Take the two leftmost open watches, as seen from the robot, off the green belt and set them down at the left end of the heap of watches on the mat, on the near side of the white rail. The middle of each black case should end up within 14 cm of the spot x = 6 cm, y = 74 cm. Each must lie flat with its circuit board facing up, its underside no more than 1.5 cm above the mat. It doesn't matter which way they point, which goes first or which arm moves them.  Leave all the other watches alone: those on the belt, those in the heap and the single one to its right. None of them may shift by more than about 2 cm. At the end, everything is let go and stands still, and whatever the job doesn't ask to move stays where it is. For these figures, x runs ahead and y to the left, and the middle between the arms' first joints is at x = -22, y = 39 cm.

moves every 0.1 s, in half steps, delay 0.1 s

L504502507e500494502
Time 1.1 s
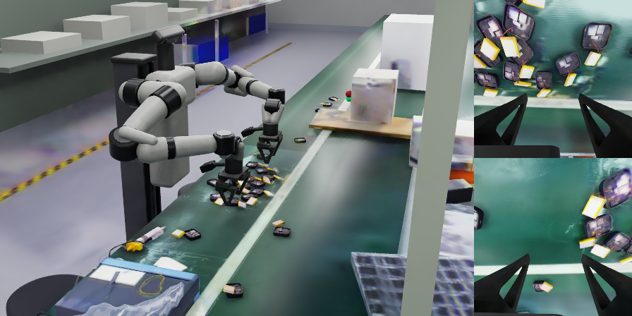C520 R496684659497600502538499593089e420624625 L530681746499600500530500595089e494619823

L514508528503496504500e501478504
L527512556506490509500e501458506
L539512592511484512500e502434508
L548500619511480512500e496414509
L556484648512472510500e489400508
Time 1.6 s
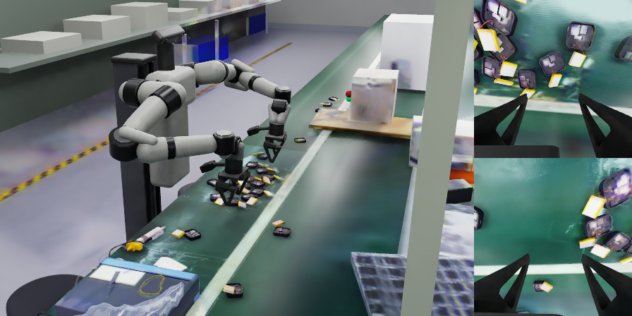C520 R496684659497600502538499593089e420624625 L536683758492600502522500597089e493611824

L556464670510466508500e483392505
L550440684509460504500e474388501
L542416692506454499500e465390497
L534390683503452493500e458396494
L526372674502454487500e453404491
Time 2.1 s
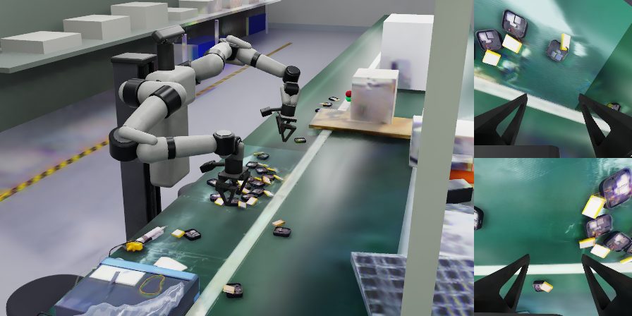C520 R496684659497600502538499593089e420624625 L548669804486599502485496599089e487586824

L506378654501458485500e455418488
L485398631500464488500e457434488
L486412593498474488500e464452491
L491440557500484492500e476470492
L490476522499494496500e487486496
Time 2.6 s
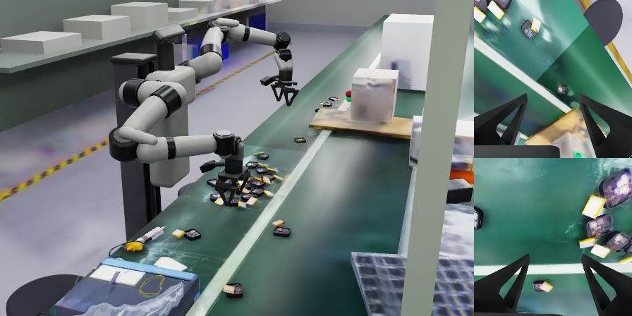C520 R496684659497600502538499593089e420624625 L549646832496600499459500591089e480571822

L492496502
L494502501
L496500501
L496500501
L494502501
hold
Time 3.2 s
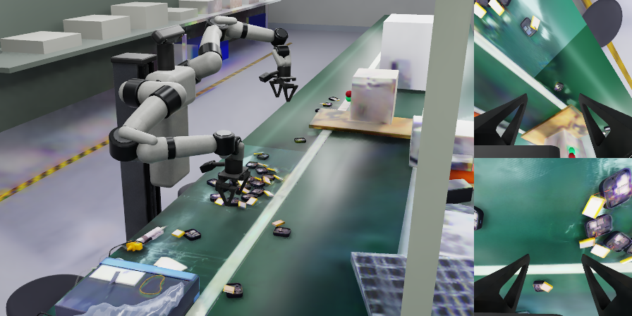C520 R496684659497600502538499593089e420624625 L548644833498600498457501590089e478569822

hold
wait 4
R503502495500502500500e502498500
R511504484500508500500e504494499
R521508463500518502500e509488496
R533510439500528502500e513480495
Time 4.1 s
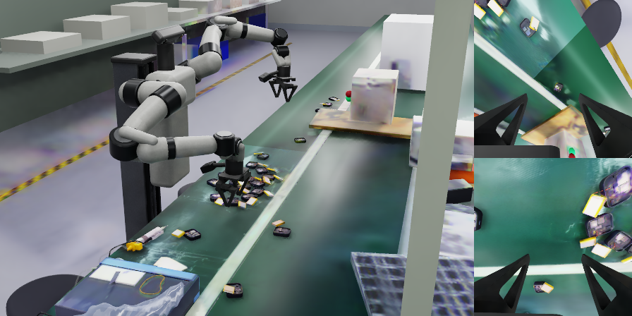C520 R497685658497600503541499591089e421623625 L548644834497600498457501590089e478569822

R541512419498534500500e517472495
R544514402496538499500e519466494
R544512383493544497500e522462496
R541506368491548496500e522458496
R534500353489548494500e520454496
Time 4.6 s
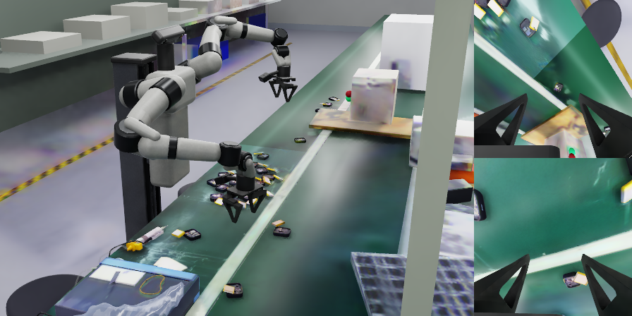C520 R506689635497600502568501573089e425616624 L548644833497600498457501590089e478569822

R524494340484548491500e518452498
R512486331482550489500e516452501
R497476327480548490500e513452502
R482466326475544489500e511452504
R476458338473538487500e509454504
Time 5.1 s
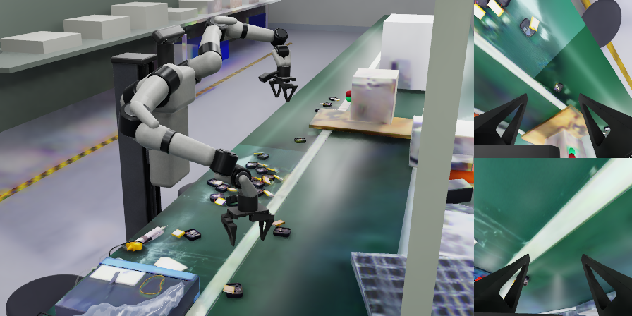C520 R506689594501599489592503538089e429606624 L548644833497600498457501590089e478569822

R467452352473534489500e505460505
R459448365476532491500e503464506
R463452393480524492500e503470506
R468462421483516495500e503478504
R483474452489510496500e500486502
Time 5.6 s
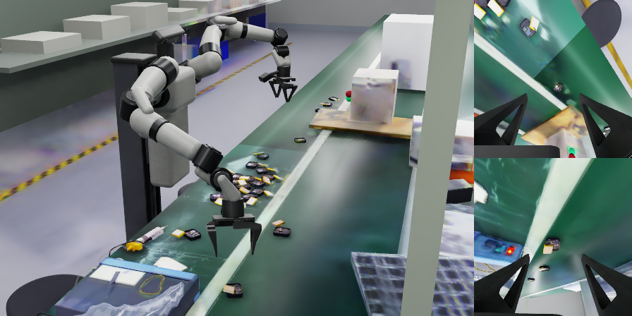C520 R497679562503595469599501512089e430597625 L548644833497600498457501590089e478569822

R496488480495504497500e500494502
R498496492
hold
hold
hold
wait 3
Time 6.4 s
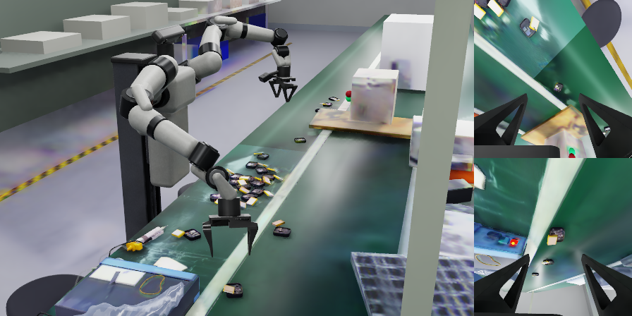C520 R495677558503594466600500509089e430596625 L548644833497600498457501590089e478569822

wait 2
R501510496500500500491
R502522491500500500491
R503530493502500500495
R504536497
R502538500
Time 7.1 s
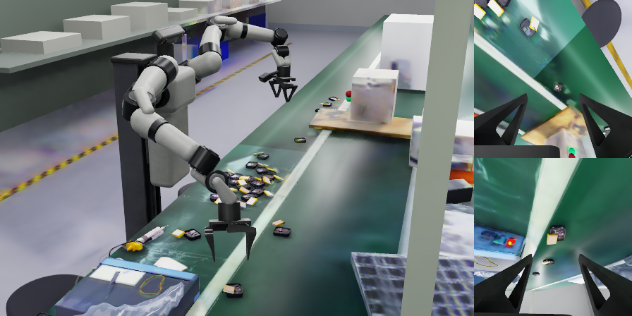C520 R496679555503593464600499508080e432598625 L548644833497600498457501590089e478569822

R504536497
R502526502
R502526502502498502490
R504528499502498502490
R504534497502498500495
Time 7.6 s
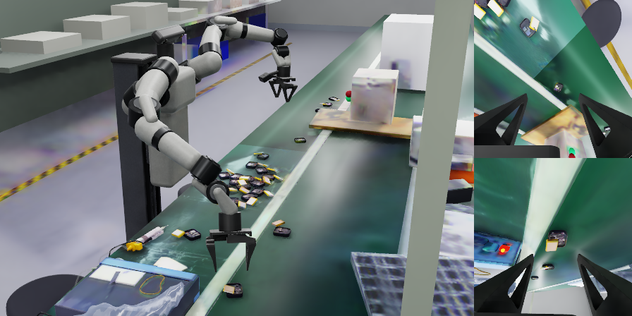C520 R496685553503593465600500508072e436603625 L548644833497600498457501590089e478569822

R504538499
R502540500
R502538500
R503528504
R503526504
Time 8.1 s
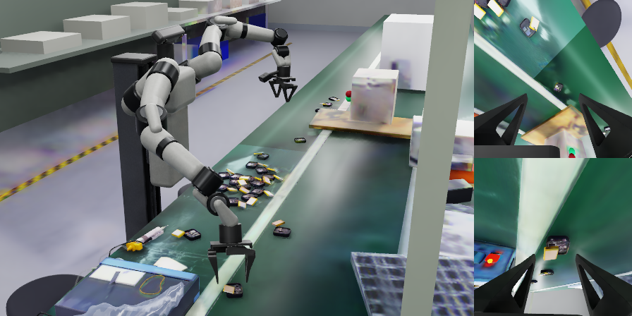C520 R496692551503593464600500509069e440609626 L548644833497600498457501590089e478569822

R502526498
R500526500
R501526506
R504516507502498502461
R502508508502500502461
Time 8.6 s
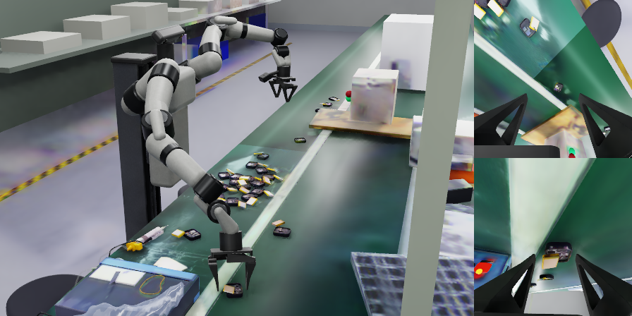C520 R497696550503593464600500509062e444613627 L548644833497600498457501590089e478569822

R499504506502500502474
R499504504502500500485
R499504504502500500485
R501504504502500500485
R497494507
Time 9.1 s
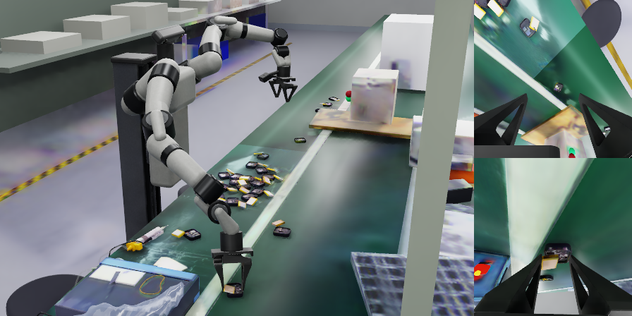C520 R497697550503593465600500509046e444612626 L548644833497600498457501590089e478569822

R498480511
R498470509
R498462502
R499456496
R499456496
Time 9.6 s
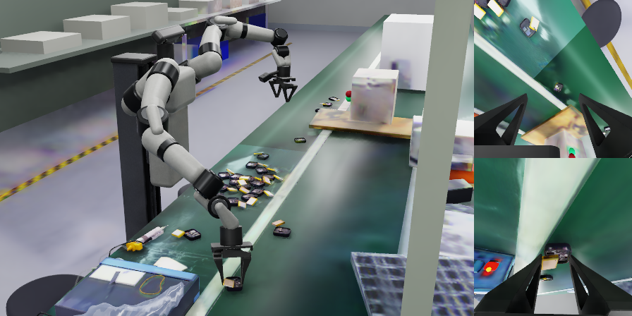C520 R496693554503594467600500509045e440608626 L548644833497600498457501590089e478569822

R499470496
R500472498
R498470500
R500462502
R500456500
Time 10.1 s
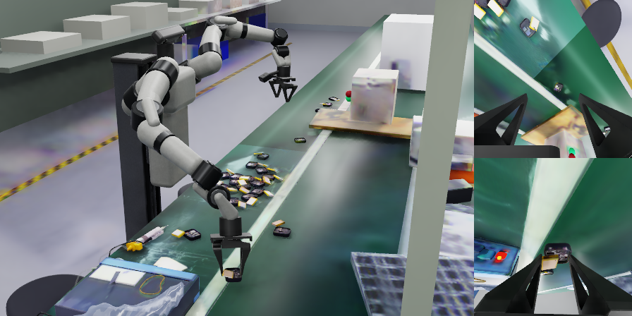C520 R496688555503594467600500509045e437604625 L548644833497600498457501590089e478569822

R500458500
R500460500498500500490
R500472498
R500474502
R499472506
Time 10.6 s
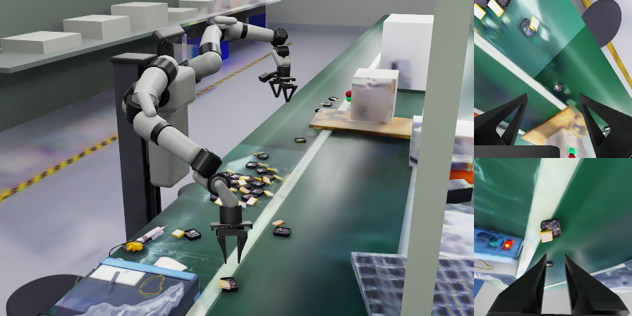C520 R496680556503594466600500509029e434599625 L548644833497600498457501590089e478569822

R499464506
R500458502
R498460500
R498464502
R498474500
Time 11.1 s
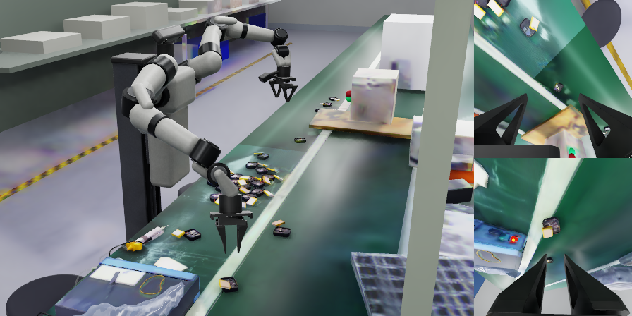C520 R496674558503594466600501510029e431595625 L548644833497600498457501590089e478569822

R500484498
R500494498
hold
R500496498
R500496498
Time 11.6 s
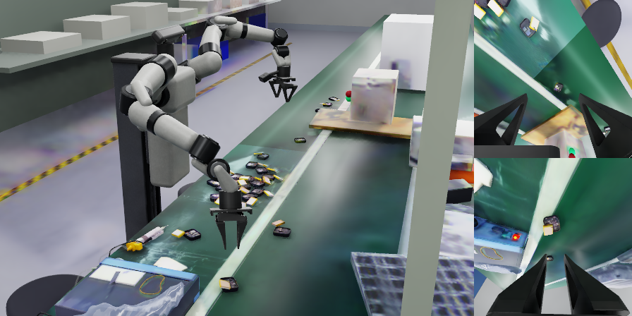C520 R496672558503594466600501510029e430593626 L548644833497600498457501590089e478569822

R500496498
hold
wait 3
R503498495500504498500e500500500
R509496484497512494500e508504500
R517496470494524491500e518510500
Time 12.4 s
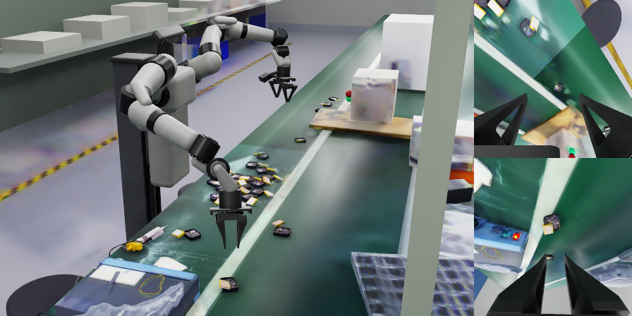C520 R496671557503594465600500507029e430594626 L548644833497600498457501590089e478569822

R523494459496538489500e533516500
R526498458497548486500e543522502
R525500460499556486500e550524504
R520506468501562485500e554524508
R513516481506566487500e559524511
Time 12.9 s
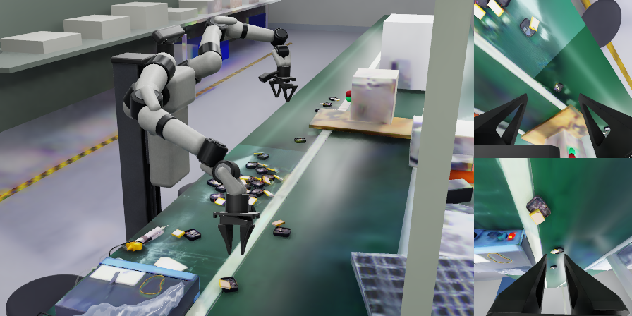C520 R499669546497592461594489467029e438597626 L548644833497600498457501590089e478569822

R504528499512568487500e562522514
R502534518516568489500e561520519
R499538535519566492500e559518519
R501540547521560494500e555516522
R503540555521552494500e549514521
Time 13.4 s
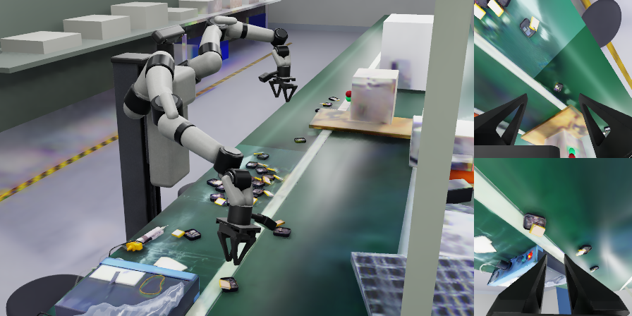C520 R496676547485596477556489418029e451602630 L548644833497600498457501590089e478569822

R503536555520542496500e540510519
R501528547516530499500e530506517
R504518532510518500500e520506510
R505508513504508499500e509502504
R503504504
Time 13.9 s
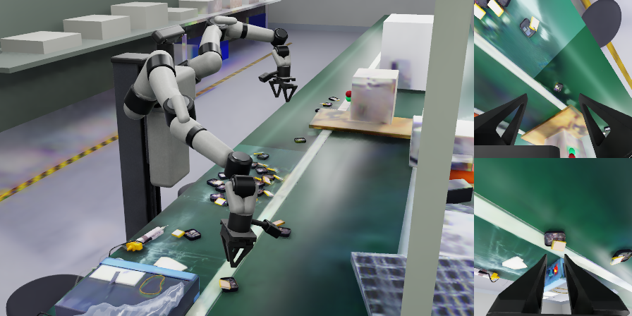C520 R496682557483598494530500405029e459604633 L548644833497600498457501590089e478569822

R498504500
R498504500
hold
hold
hold
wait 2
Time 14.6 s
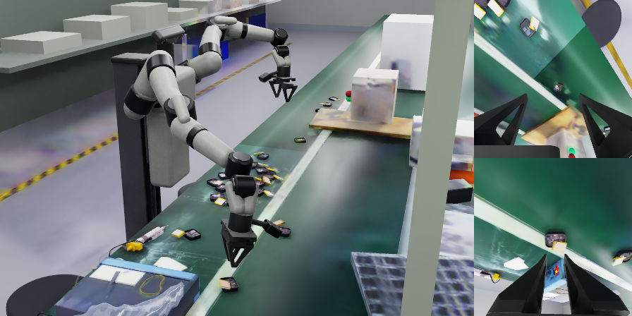C520 R496682558483598495529500404029e459604633 L548644833497600498457501590089e478569822

hold
hold
R498506498505502505540
R496512499512502508540
R495530507509500506532
R492546514505496505512
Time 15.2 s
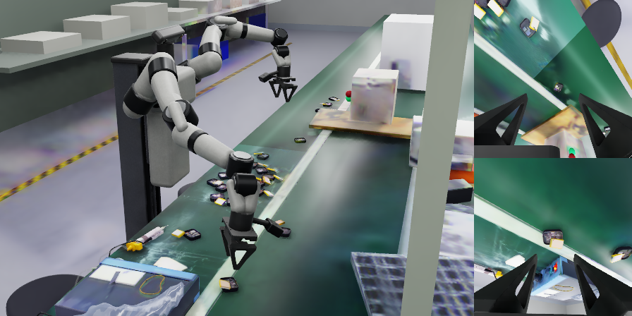C520 R496681556482598498526503404066e459608632 L548644833497600498457501590089e478569822

R496530509
R496516499
R497514496e507516505
R496520501e507518505
R502524508
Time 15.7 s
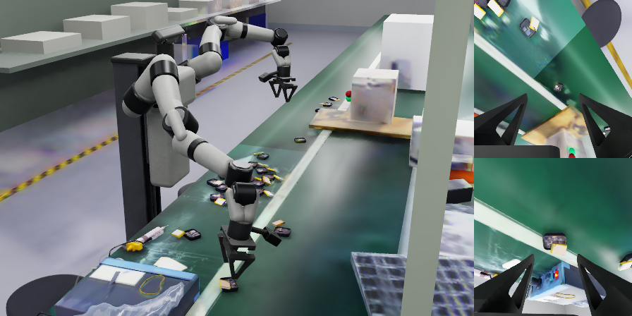C520 R495687557481598499527504404073e459613632 L548644833497600498457501590089e478569822

R498516502
R498510498
R502508498
R502512502e507518507
R499516504e510518508
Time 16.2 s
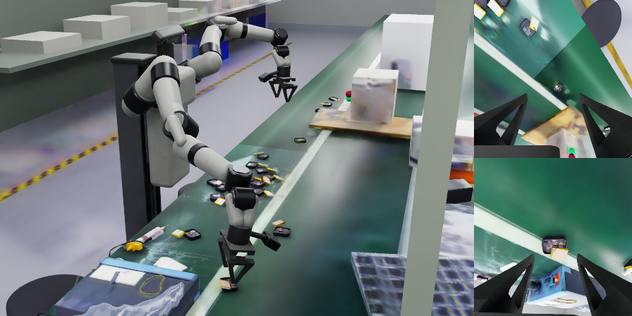C520 R495690556481598498527504404073e459616633 L548644833497600498457501590089e478569822

R501516504
R498512500
R499512504
R501510504e510518508
R502510500e510522510
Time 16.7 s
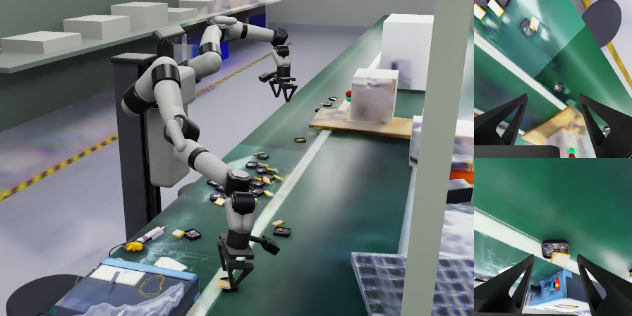C520 R494692557480598499527504404073e460619633 L548644833497600498457501590089e478569822

R500512502e510524510
R501516506
R501514504e511522512
R498510502e510520510
R500506502e510512508
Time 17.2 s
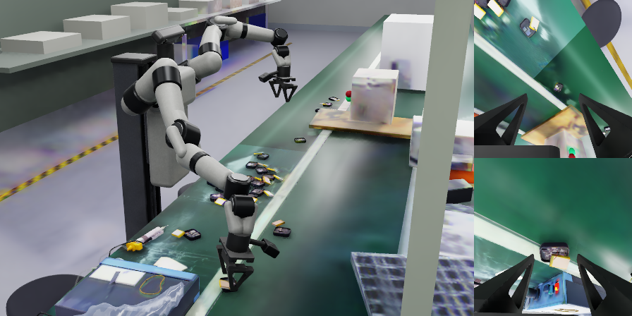C520 R494695556480598498527504404073e461622634 L548644833497600498457501590089e478569822

R503502504e507510507
hold
hold
hold
hold
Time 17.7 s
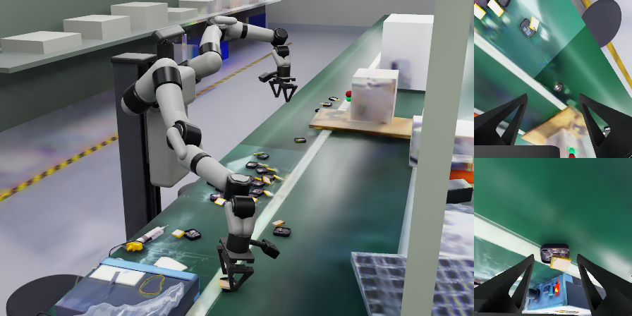C520 R494695557480598499528504404073e461623635 L548644833497600498457501590089e478569822

hold
hold
R498508500502502498500
R496516501
R494520501
R498518500
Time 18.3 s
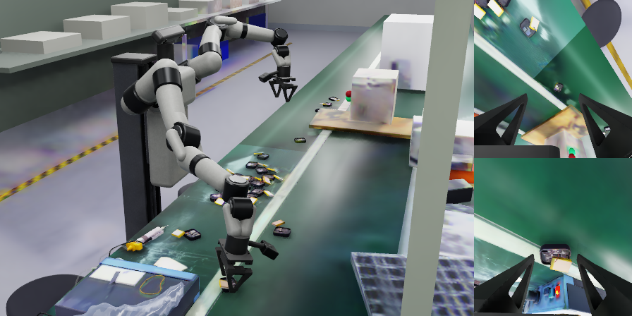C520 R493697557481598500527505404073e461624635 L548644833497600498457501590089e478569822

R504508499500500500465
R504500497500500500465
R504500497502500500478
R504500497502500500487
R502500498502500500487
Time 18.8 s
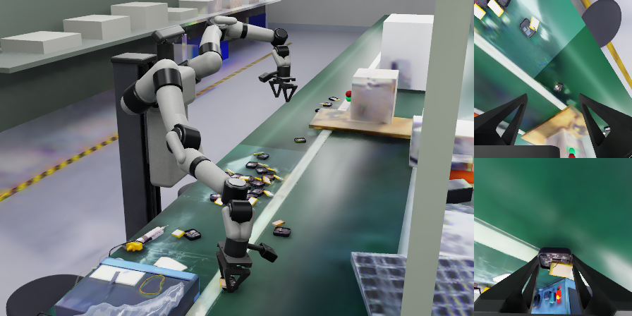C520 R493698557482598500527505404052e461626636 L548644833497600498457501590089e478569822

R502500498500502502487
R502488498
R504478499
R502468498
R501464496
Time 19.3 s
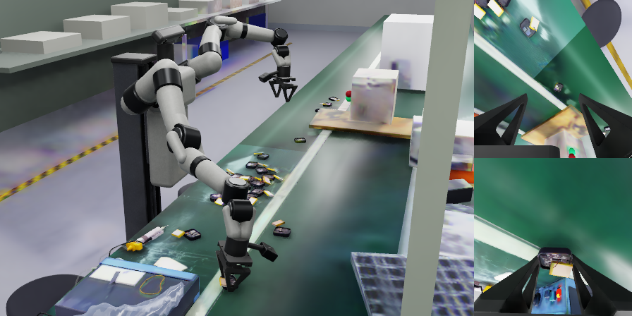C520 R494697557481598501527506404052e462624636 L548644833497600498457501590089e478569822

R500464498497496496490e530396498
R496466499497492494490e533380502
R507454503498488492490e521398504
R520446496494488491490
R512456498495488495490
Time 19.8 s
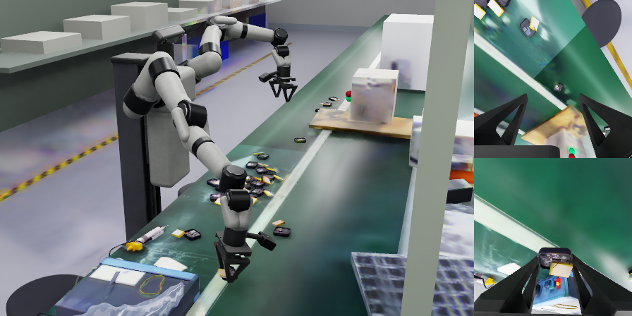C520 R494690558484599499532504405052e466607636 L548644833497600498457501590089e478569822

R503466504497490496490
R502474502497492496490
R505472503498494498490
R509468504498492498490
R509468506500492498490
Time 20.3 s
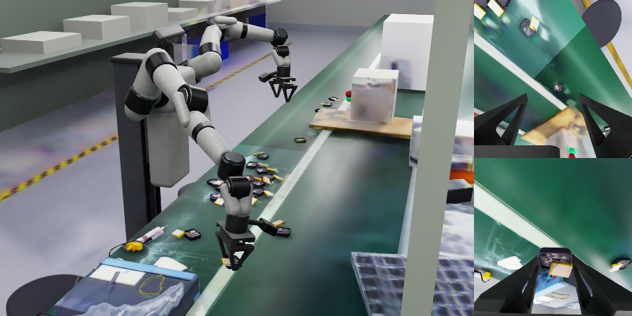C520 R495683558487599496540501408052e467596637 L548644833497600498457501590089e478569822

R512468508500492498490
R512470508498492498490
R512470510498490498490
R514470509500490498490
R512470508500492498490
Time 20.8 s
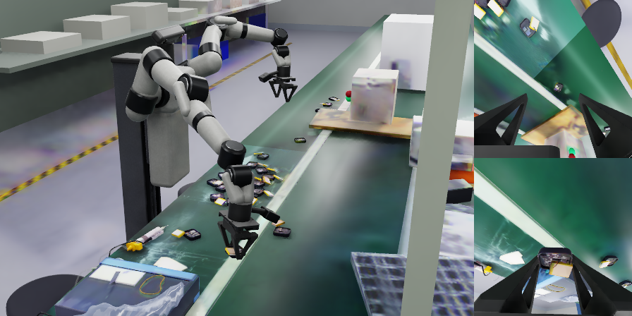C520 R498675561489599494547500412052e467589639 L548644833497600498457501590089e478569822

R505482505
R500494502
hold
hold
R498498498e500498500
R498492492498500500490e500498500
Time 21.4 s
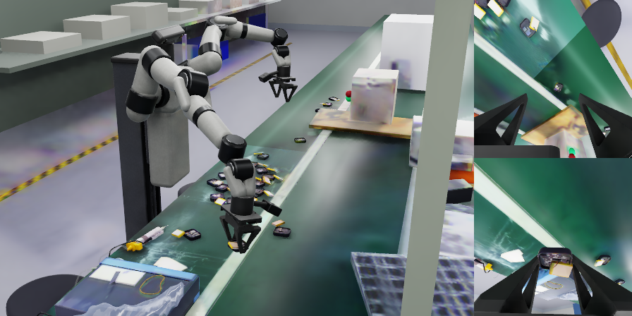C520 R499673561490599494548499413052e467586640 L548644833497600498457501590089e478569822

R501482484495502497490e500498500
R503472475491504496490e498496500
R504462467489504494490e498496500
R506450458486504492490e496496499
R510444455486504491490e496496499
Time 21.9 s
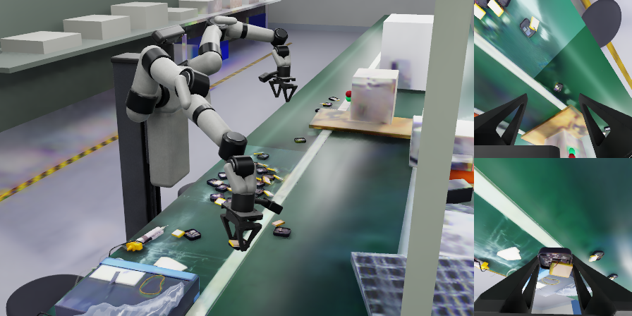C520 R500668556491599487548493413052e468586640 L548644833497600498457501590089e478569822

R514444458486504491490e496498499
R517444464486502492490e494500499
R521446469488500492490e494500499
R524452477490498492490e492502500
R524460485491498494490e491502498
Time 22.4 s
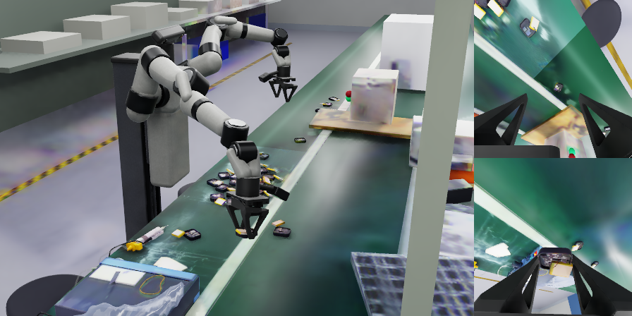C520 R505657550497598478548483414052e467586640 L548644833497600498457501590089e478569822

R525470493493496493490e489504498
R525480501497496494490e485504497
R520490508499496496490e484504493
R511504516504496499490e483504495
R504518522506496501490e485504495
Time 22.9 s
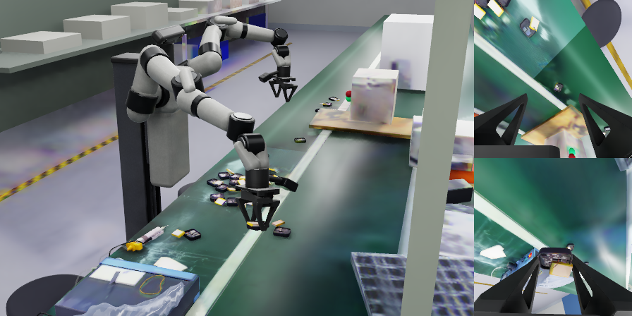C520 R512654551500597475553479418052e465588640 L548644833497600498457501590089e478569822

R497526527509498502490e482504493
R487536527509500506490e482506493
R481538528511502506490e482504493
R473542530511504506490e482502493
R465544527512504508490e483502495
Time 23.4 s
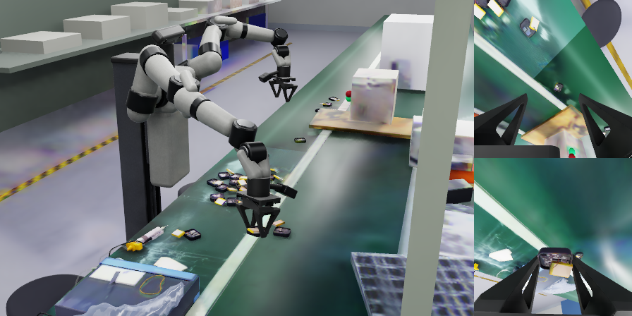C520 R511663559496599484556488418052e461589639 L548644833497600498457501590089e478569822

R466536523511506506490e483500495
R467528521509506504490e485498495
R469526516507506505490e487498496
R478514511505504503490e491498498
R487504505e493498497
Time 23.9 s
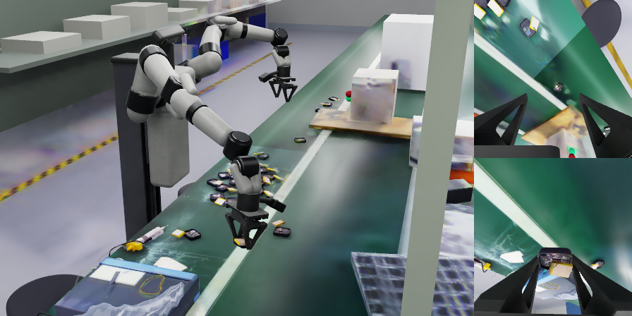C520 R503673565490599492554499416052e458590638 L548644833497600498457501590089e478569822

R492502500e495498497
R500496498
R499494496
R497496496
R497496496
R497496496
R499496496
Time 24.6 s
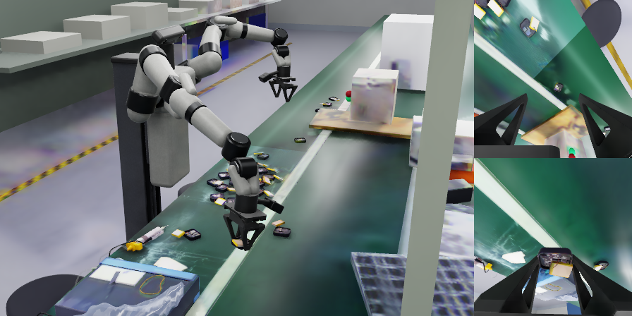C520 R502674566489599493554500416052e457590638 L548644833497600498457501590089e478569822

R502496498
hold
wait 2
R510502508502498500490e507502503
R540506529502488500490e516504509
R583512561502474500490e532504520
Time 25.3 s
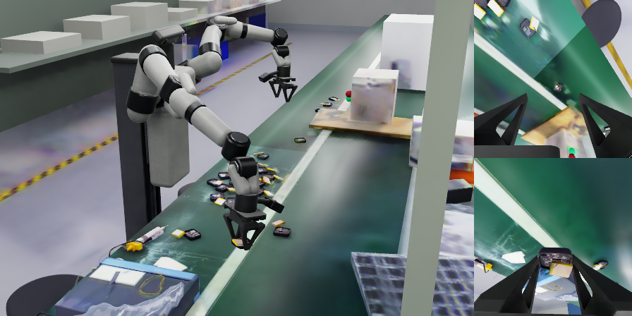C520 R502673566490599493554500416052e458590639 L548644833497600498457501590089e478569822

R628520603504458499490e549506533
R663524647504444499490e562506545
R683524686504434499490e568506556
R688520722504426497490e573504569
R681516758504420497490e573502583
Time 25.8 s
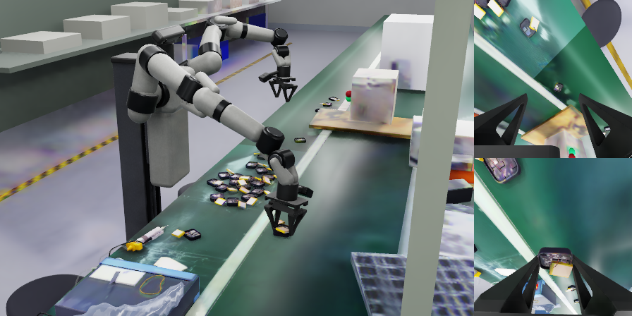C520 R535678596493599491582501443052e470591647 L548644833497600498457501590089e478569822

R607508671502448498490e546500556
R595506691502444498490e543498563
R588506729498432498490e546498581
R570504690500446498490e535498566
R561504749506436499490e537496582
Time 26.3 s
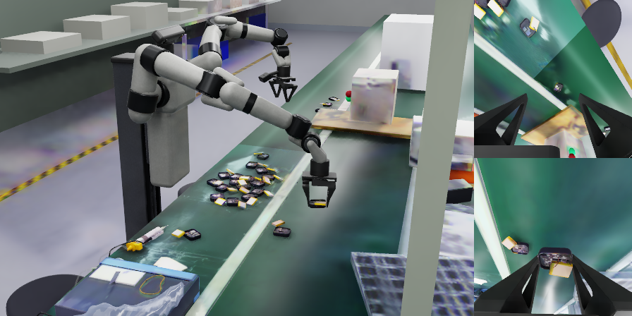C520 R564680646500599489600499493052e482591664 L548644833497600498457501590089e478569822

R537504762500430498490e533496595
R519502814497414496490e531492616
R503500736502438500490e518494582
R477504714500442500490e511496579
R461504695495442497490e504494585
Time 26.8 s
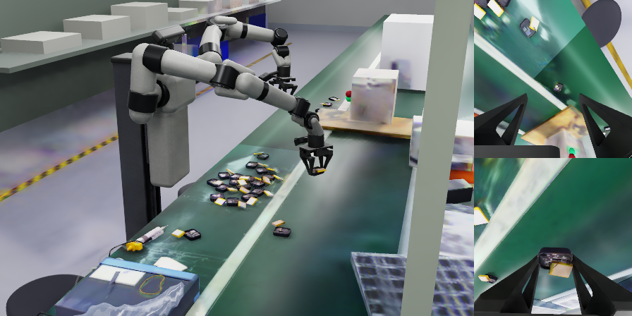C520 R570680709506600493587498549052e489590688 L548644833497600498457501590089e478569822

R430506748498428498490e500494604
R403506766500424502490e493494607
R400512707498436502490e489498590
R417512639496452501490e487498568
R438508592496466499490e489498547
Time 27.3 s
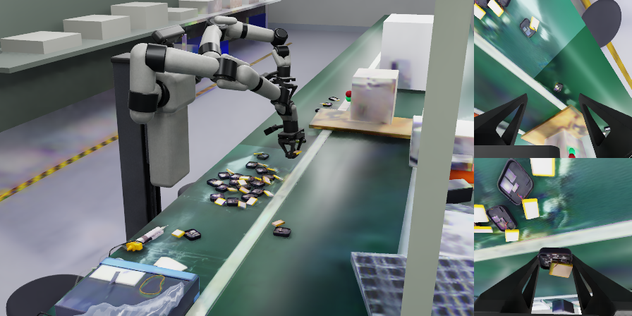C520 R552682759510599495551499586052e488589707 L548644833497600498457501590089e478569822

R460506557498478498490e492500530
R479504527498490500490e496500513
R493504505
hold
R498502498
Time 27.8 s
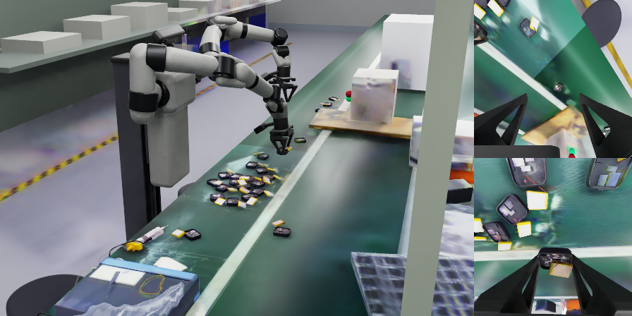C520 R546682769512599495540500592052e487589713 L548644833497600498457501590089e478569822

R496502499
R496502499
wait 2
R498514500
R498526500
R498532500
R501530504e510532488
R503530506e511536486
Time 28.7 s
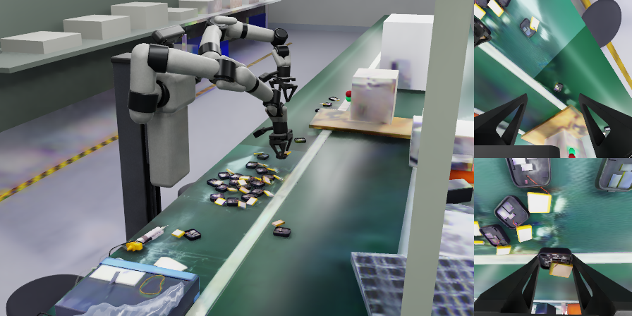C520 R546687768512599494539501592052e488592713 L548644833497600498457501590089e478569822

R499532504
R500532500
R504522499
R499516506
R499516506e508526486
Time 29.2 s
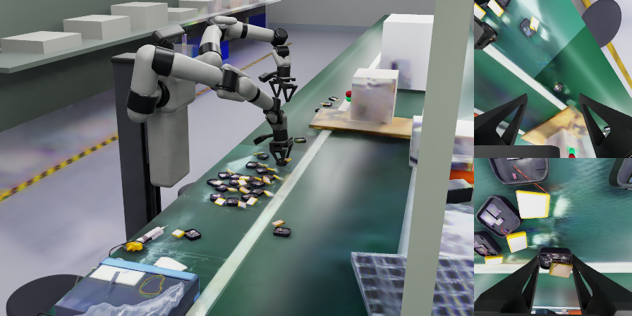C520 R545694768511599494539501592052e489599711 L548644833497600498457501590089e478569822

R502516502e509528482
R498516500
R499514496
R502508498
R504506497
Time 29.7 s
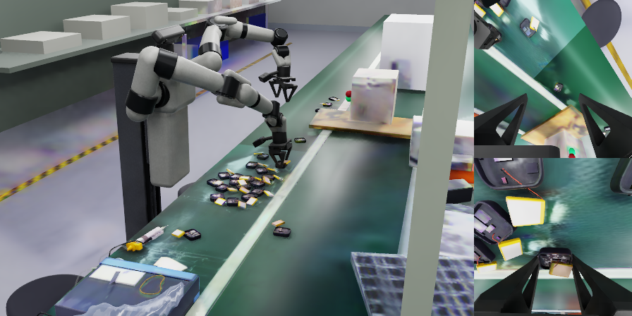C520 R545697769511599495539500592052e490603710 L548644833497600498457501590089e478569822

R504504499e505518485
R502502500502500500514e505516485
R498502500502502502513
R499504494500502502511
hold
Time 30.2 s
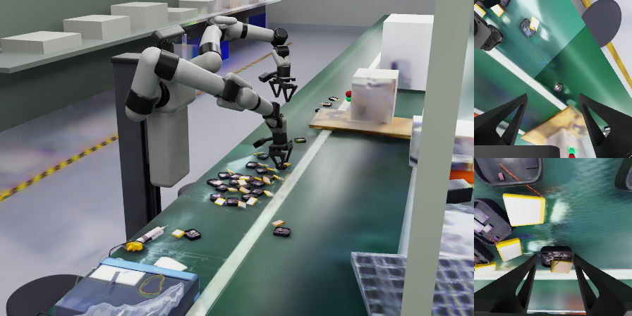C520 R545697769511599495539500592062e491605708 L548644833497600498457501590089e478569822

hold
hold
R502488500
R502476500
R502468500
R498468500e504490481
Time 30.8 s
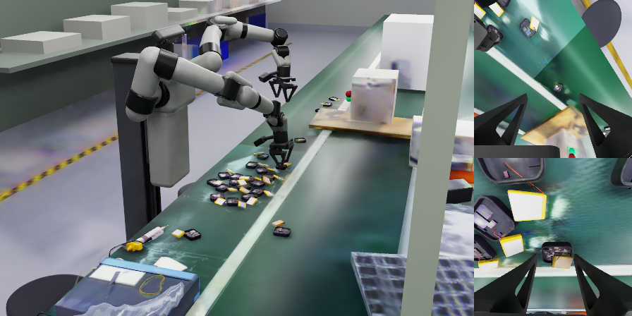C520 R546695768511599495539500592063e491603707 L548644833497600498457501590089e478569822

R498478498e504498481
R501480496498500498516
R501478494498500498516
R500468498500500500510
R498466500
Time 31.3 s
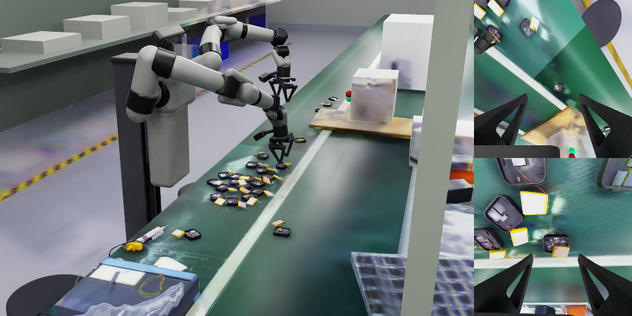C520 R546688769512599496539499592078e491600704 L548644833497600498457501590089e478569822

R500468498
R500468498e503494485
R498468500e503496483
R500470498
R499484496
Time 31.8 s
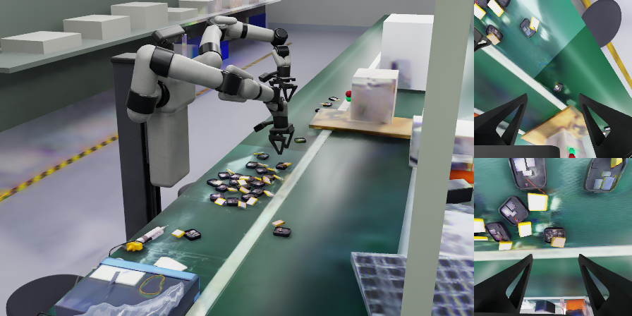C520 R546680769511599496539499592078e492597701 L548644833497600498457501590089e478569822

R502492498
hold
hold
R502502487498504500500e501500496
R515512450498514502500e500498478
R533526398499532504500e499496453
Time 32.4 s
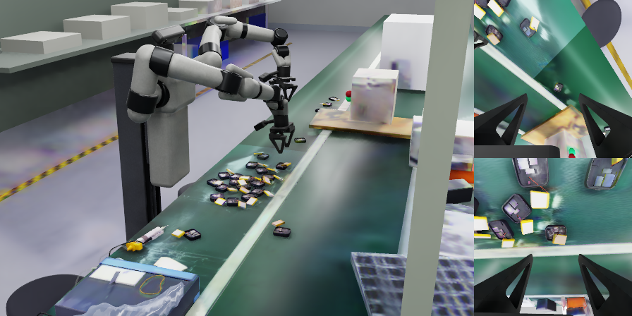C520 R546679767511599496541500591078e492596699 L548644833497600498457501590089e478569822

R548536338497550505500e496494429
R552538288495562505500e490488408
R545532253497572505500e482482396
R530524227496580501500e470476388
R508512207494586499500e457470386
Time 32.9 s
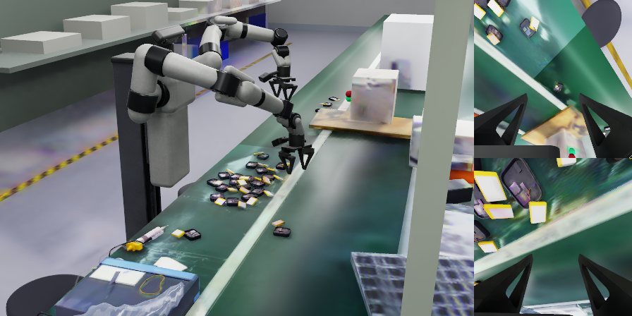C520 R556688715502600490584504555078e487593678 L548644833497600498457501590089e478569822

R481500204493588497500e446466390
R456490215493586495500e435464399
R435482240491580496500e432464412
R422478277493572495500e430468426
R422478322493560495500e438472443
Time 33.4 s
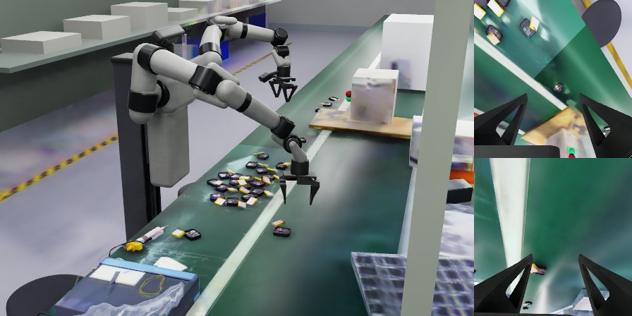C520 R544686648495599485599502485078e474586656 L548644833497600498457501590089e478569822

R434482370495546497500e449478459
R455488427498528498500e469486478
R481496477500510498500e486494491
hold
R502502508
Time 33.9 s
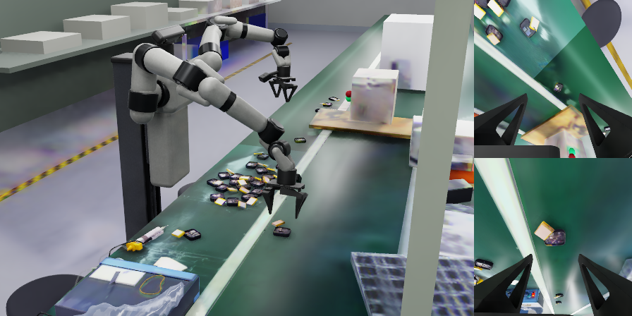C520 R534684630493598483593500463078e466582648 L548644833497600498457501590089e478569822

hold
hold
R500512500500498500495
R498524498500496500495
R498532498
R498536498500494502500
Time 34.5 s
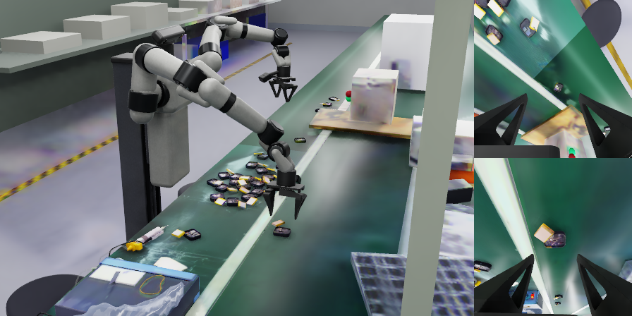C520 R534686630494598483593499464073e466583648 L548644833497600498457501590089e478569822

R499534496500494500500
R499534496500494500500
R497536496500494500500
R497528496
R495526497
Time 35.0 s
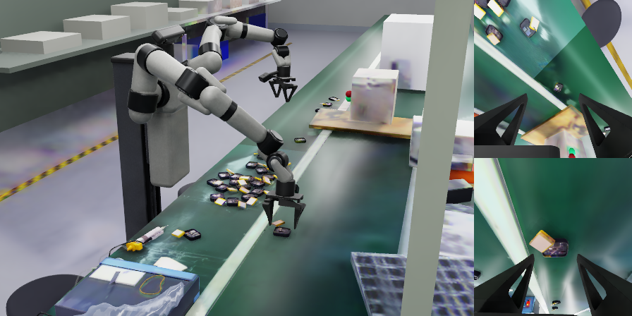C520 R534693629495598483594499467073e468588647 L548644833497600498457501590089e478569822

R499526496
R500522498
R500518500
R502510502500496500466
R502506500500498500466
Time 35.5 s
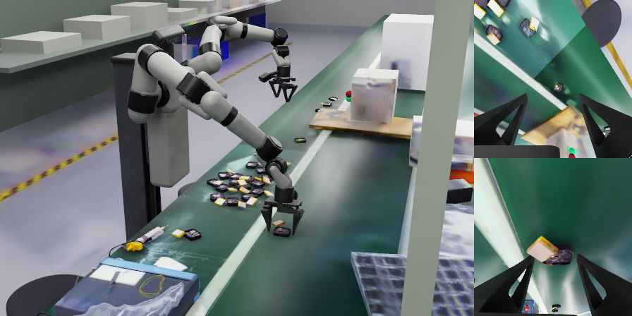C520 R533697628495598483595500468067e468590647 L548644833497600498457501590089e478569822

R502502502500498500479
R502502500500498502490
R502504502500498502490
R500504502500498500490
R499492504
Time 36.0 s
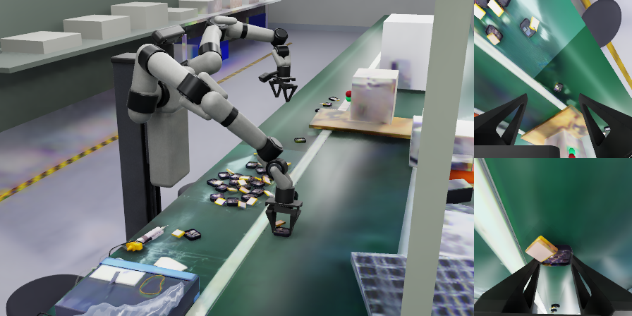C520 R533698628495598483595500468050e469590647 L548644833497600498457501590089e478569822

R501478504
R502470508
R502462500
R497464496
R495466497
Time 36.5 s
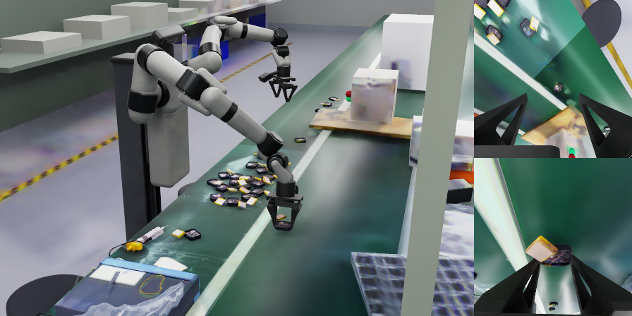C520 R534693630496598483595499470050e468587648 L548644833497600498457501590089e478569822

R498466498
R500466498
R497476496
R495490497
R495498495
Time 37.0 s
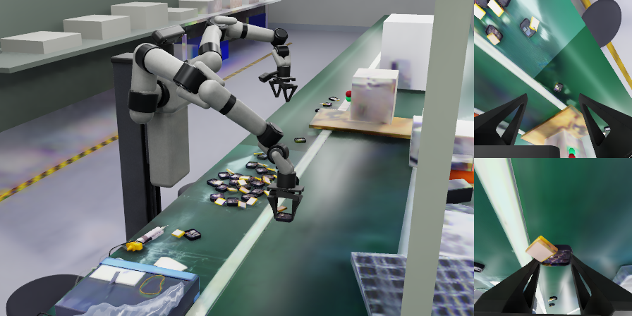C520 R535687630496598483595499470050e466583648 L548644833497600498457501590089e478569822

R495498497
R495498497
R495498497
R497498496
R497498496
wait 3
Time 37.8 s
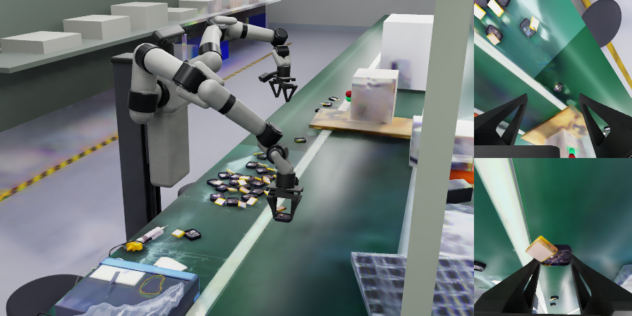C520 R534686630495598483595499469050e466583648 L548644833497600498457501590089e478569822

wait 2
R508500511500498500490e505502503
R526500538502488500490e517504513
R552500579502472500490e532506526
R579500631504454499490e550510545
R593496673506444499490e559510560
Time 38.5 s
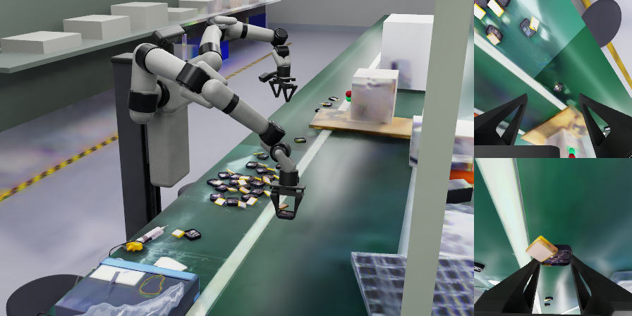C520 R539687639496598483598501480050e469584651 L548644833497600498457501590089e478569822

R589496707506434499490e563512573
R579492737504428499490e564512587
R558492762504422499490e560514600
R536486778504420499490e554512610
R510482781502418500490e543512616
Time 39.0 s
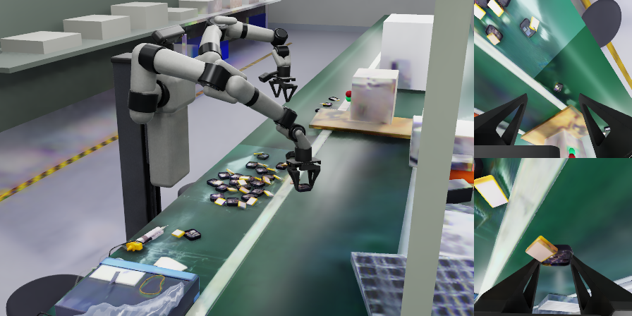C520 R557685692505599487593500537050e483586670 L548644833497600498457501590089e478569822

R485478774500420498490e534510620
R460478763500422498490e521508618
R440476742500428498490e510506612
R430474715499436496490e502504604
R428476681497444496490e495504591
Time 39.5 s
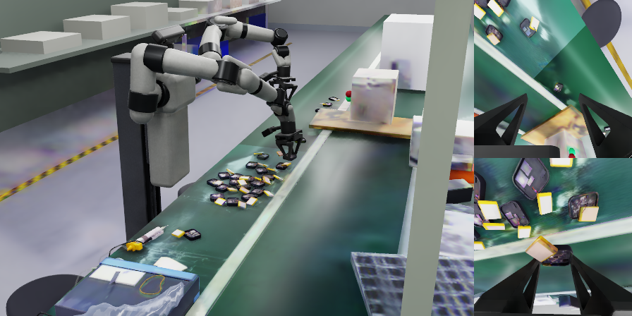C520 R550680754513599493552500586050e490588697 L548644833497600498457501590089e478569822

R435478645499452496490e490502575
R447482606499466496490e490502555
R467490561500480498490e494502532
R491494524500492498490e496500513
R503496506
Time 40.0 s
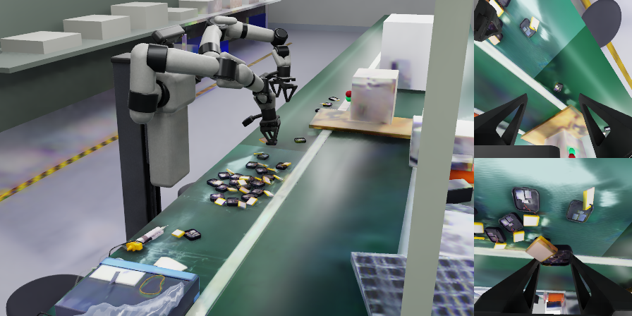C520 R536676782517599496523500597050e488589711 L548644833497600498457501590089e478569822

R505498503
R505498503
R504498501
hold
hold
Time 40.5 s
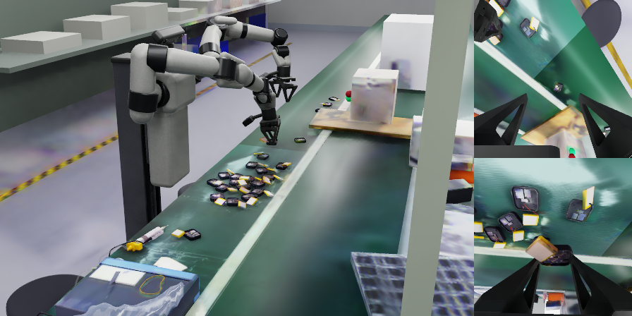C520 R537676782517598496523500597050e488589712 L548644833497600498457501590089e478569822

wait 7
R500512502
R500524502
R498534502
R496534501
R498532502e509534492
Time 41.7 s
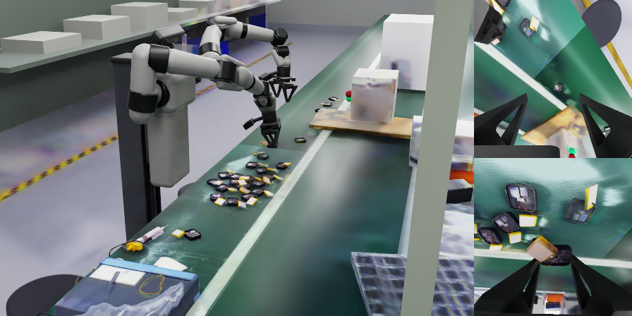C520 R537680782518598495523501597050e488591713 L548644833497600498457501590089e478569822

R497528505e508536490
R496530501
R500528502
R500534500
R498532502e503536495
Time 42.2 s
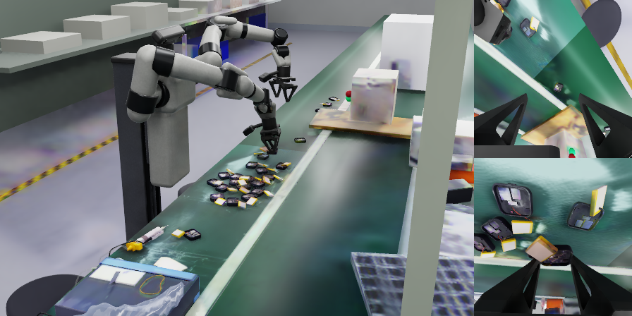C520 R537687782517598495523501597050e489598713 L548644833497600498457501590089e478569822

R497532505e505540493
R494530503
R498524500
R498520500
R496516501e502528491
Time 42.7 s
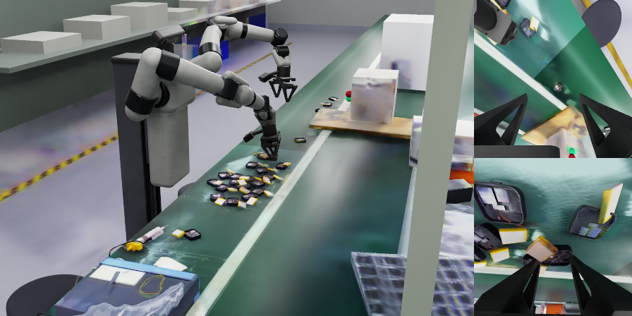C520 R538693783517598495523500597050e489605713 L548644833497600498457501590089e478569822

R498516500e504530487
R494514499
R497512494
R499508494
R501508494e504522487
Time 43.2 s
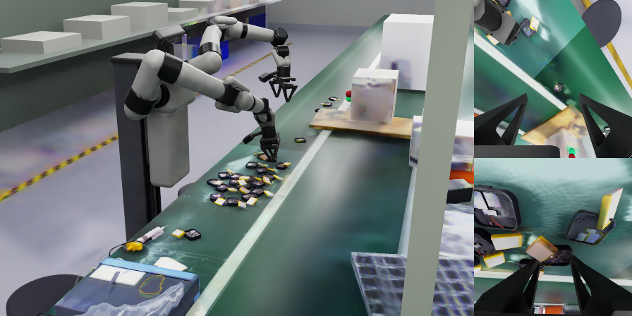C520 R537695784518598497522499597050e490609712 L548644833497600498457501590089e478569822

R501508494498500500514e504522487
R495508495501500504513
R493506497500500502510
R495506497
R497504496
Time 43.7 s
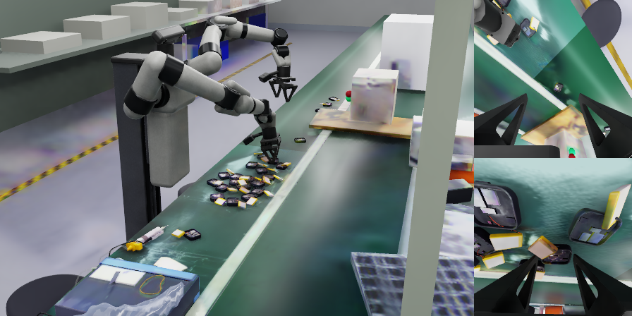C520 R538696783518598496522500597060e490611710 L548644833497600498457501590089e478569822

hold
R500488498
R500476502
R502466502
R504468499
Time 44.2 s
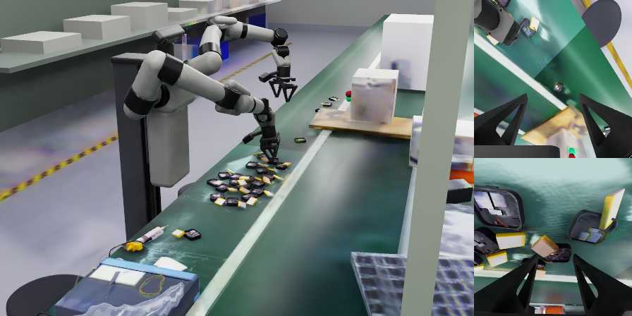C520 R537694783517598496522500597061e490610709 L548644833497600498457501590089e478569822

R503478495e505504485
R503478495498500500520e505506483
R502476498500500500520
R502472498500500500512
R502468498
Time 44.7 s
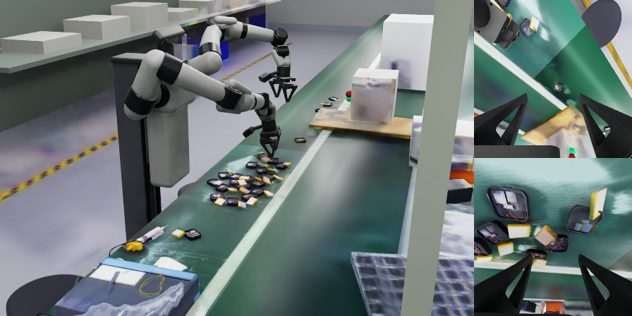C520 R537687783517599496523500597079e491609707 L548644833497600498457501590089e478569822

R504470497
R502482498
R502492498
hold
hold
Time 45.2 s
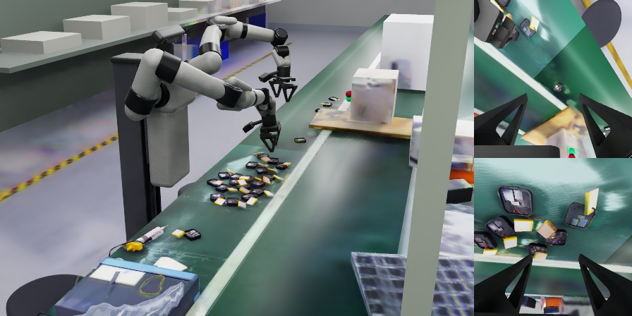C520 R537683783517599496522500598080e492607705 L548644833497600498457501590089e478569822

hold
hold
hold
hold
hold
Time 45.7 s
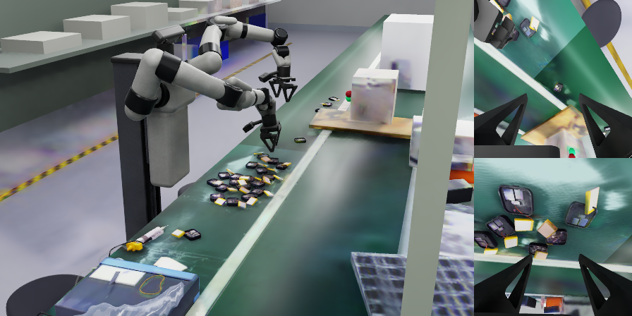C520 R537683783517598496522500597080e492607705 L548644833497600498457501590089e478569822

hold
hold
hold
hold
hold
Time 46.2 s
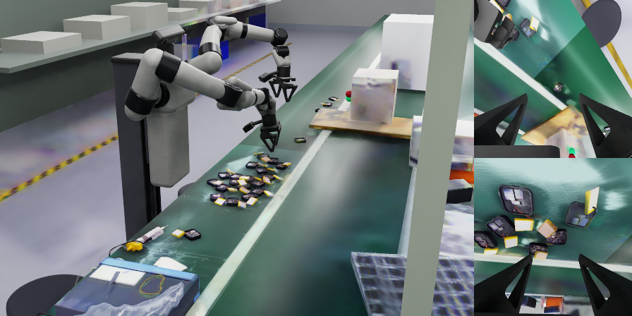C520 R537683783517598496522500597080e492607705 L548644833497600498457501590089e478569822

done
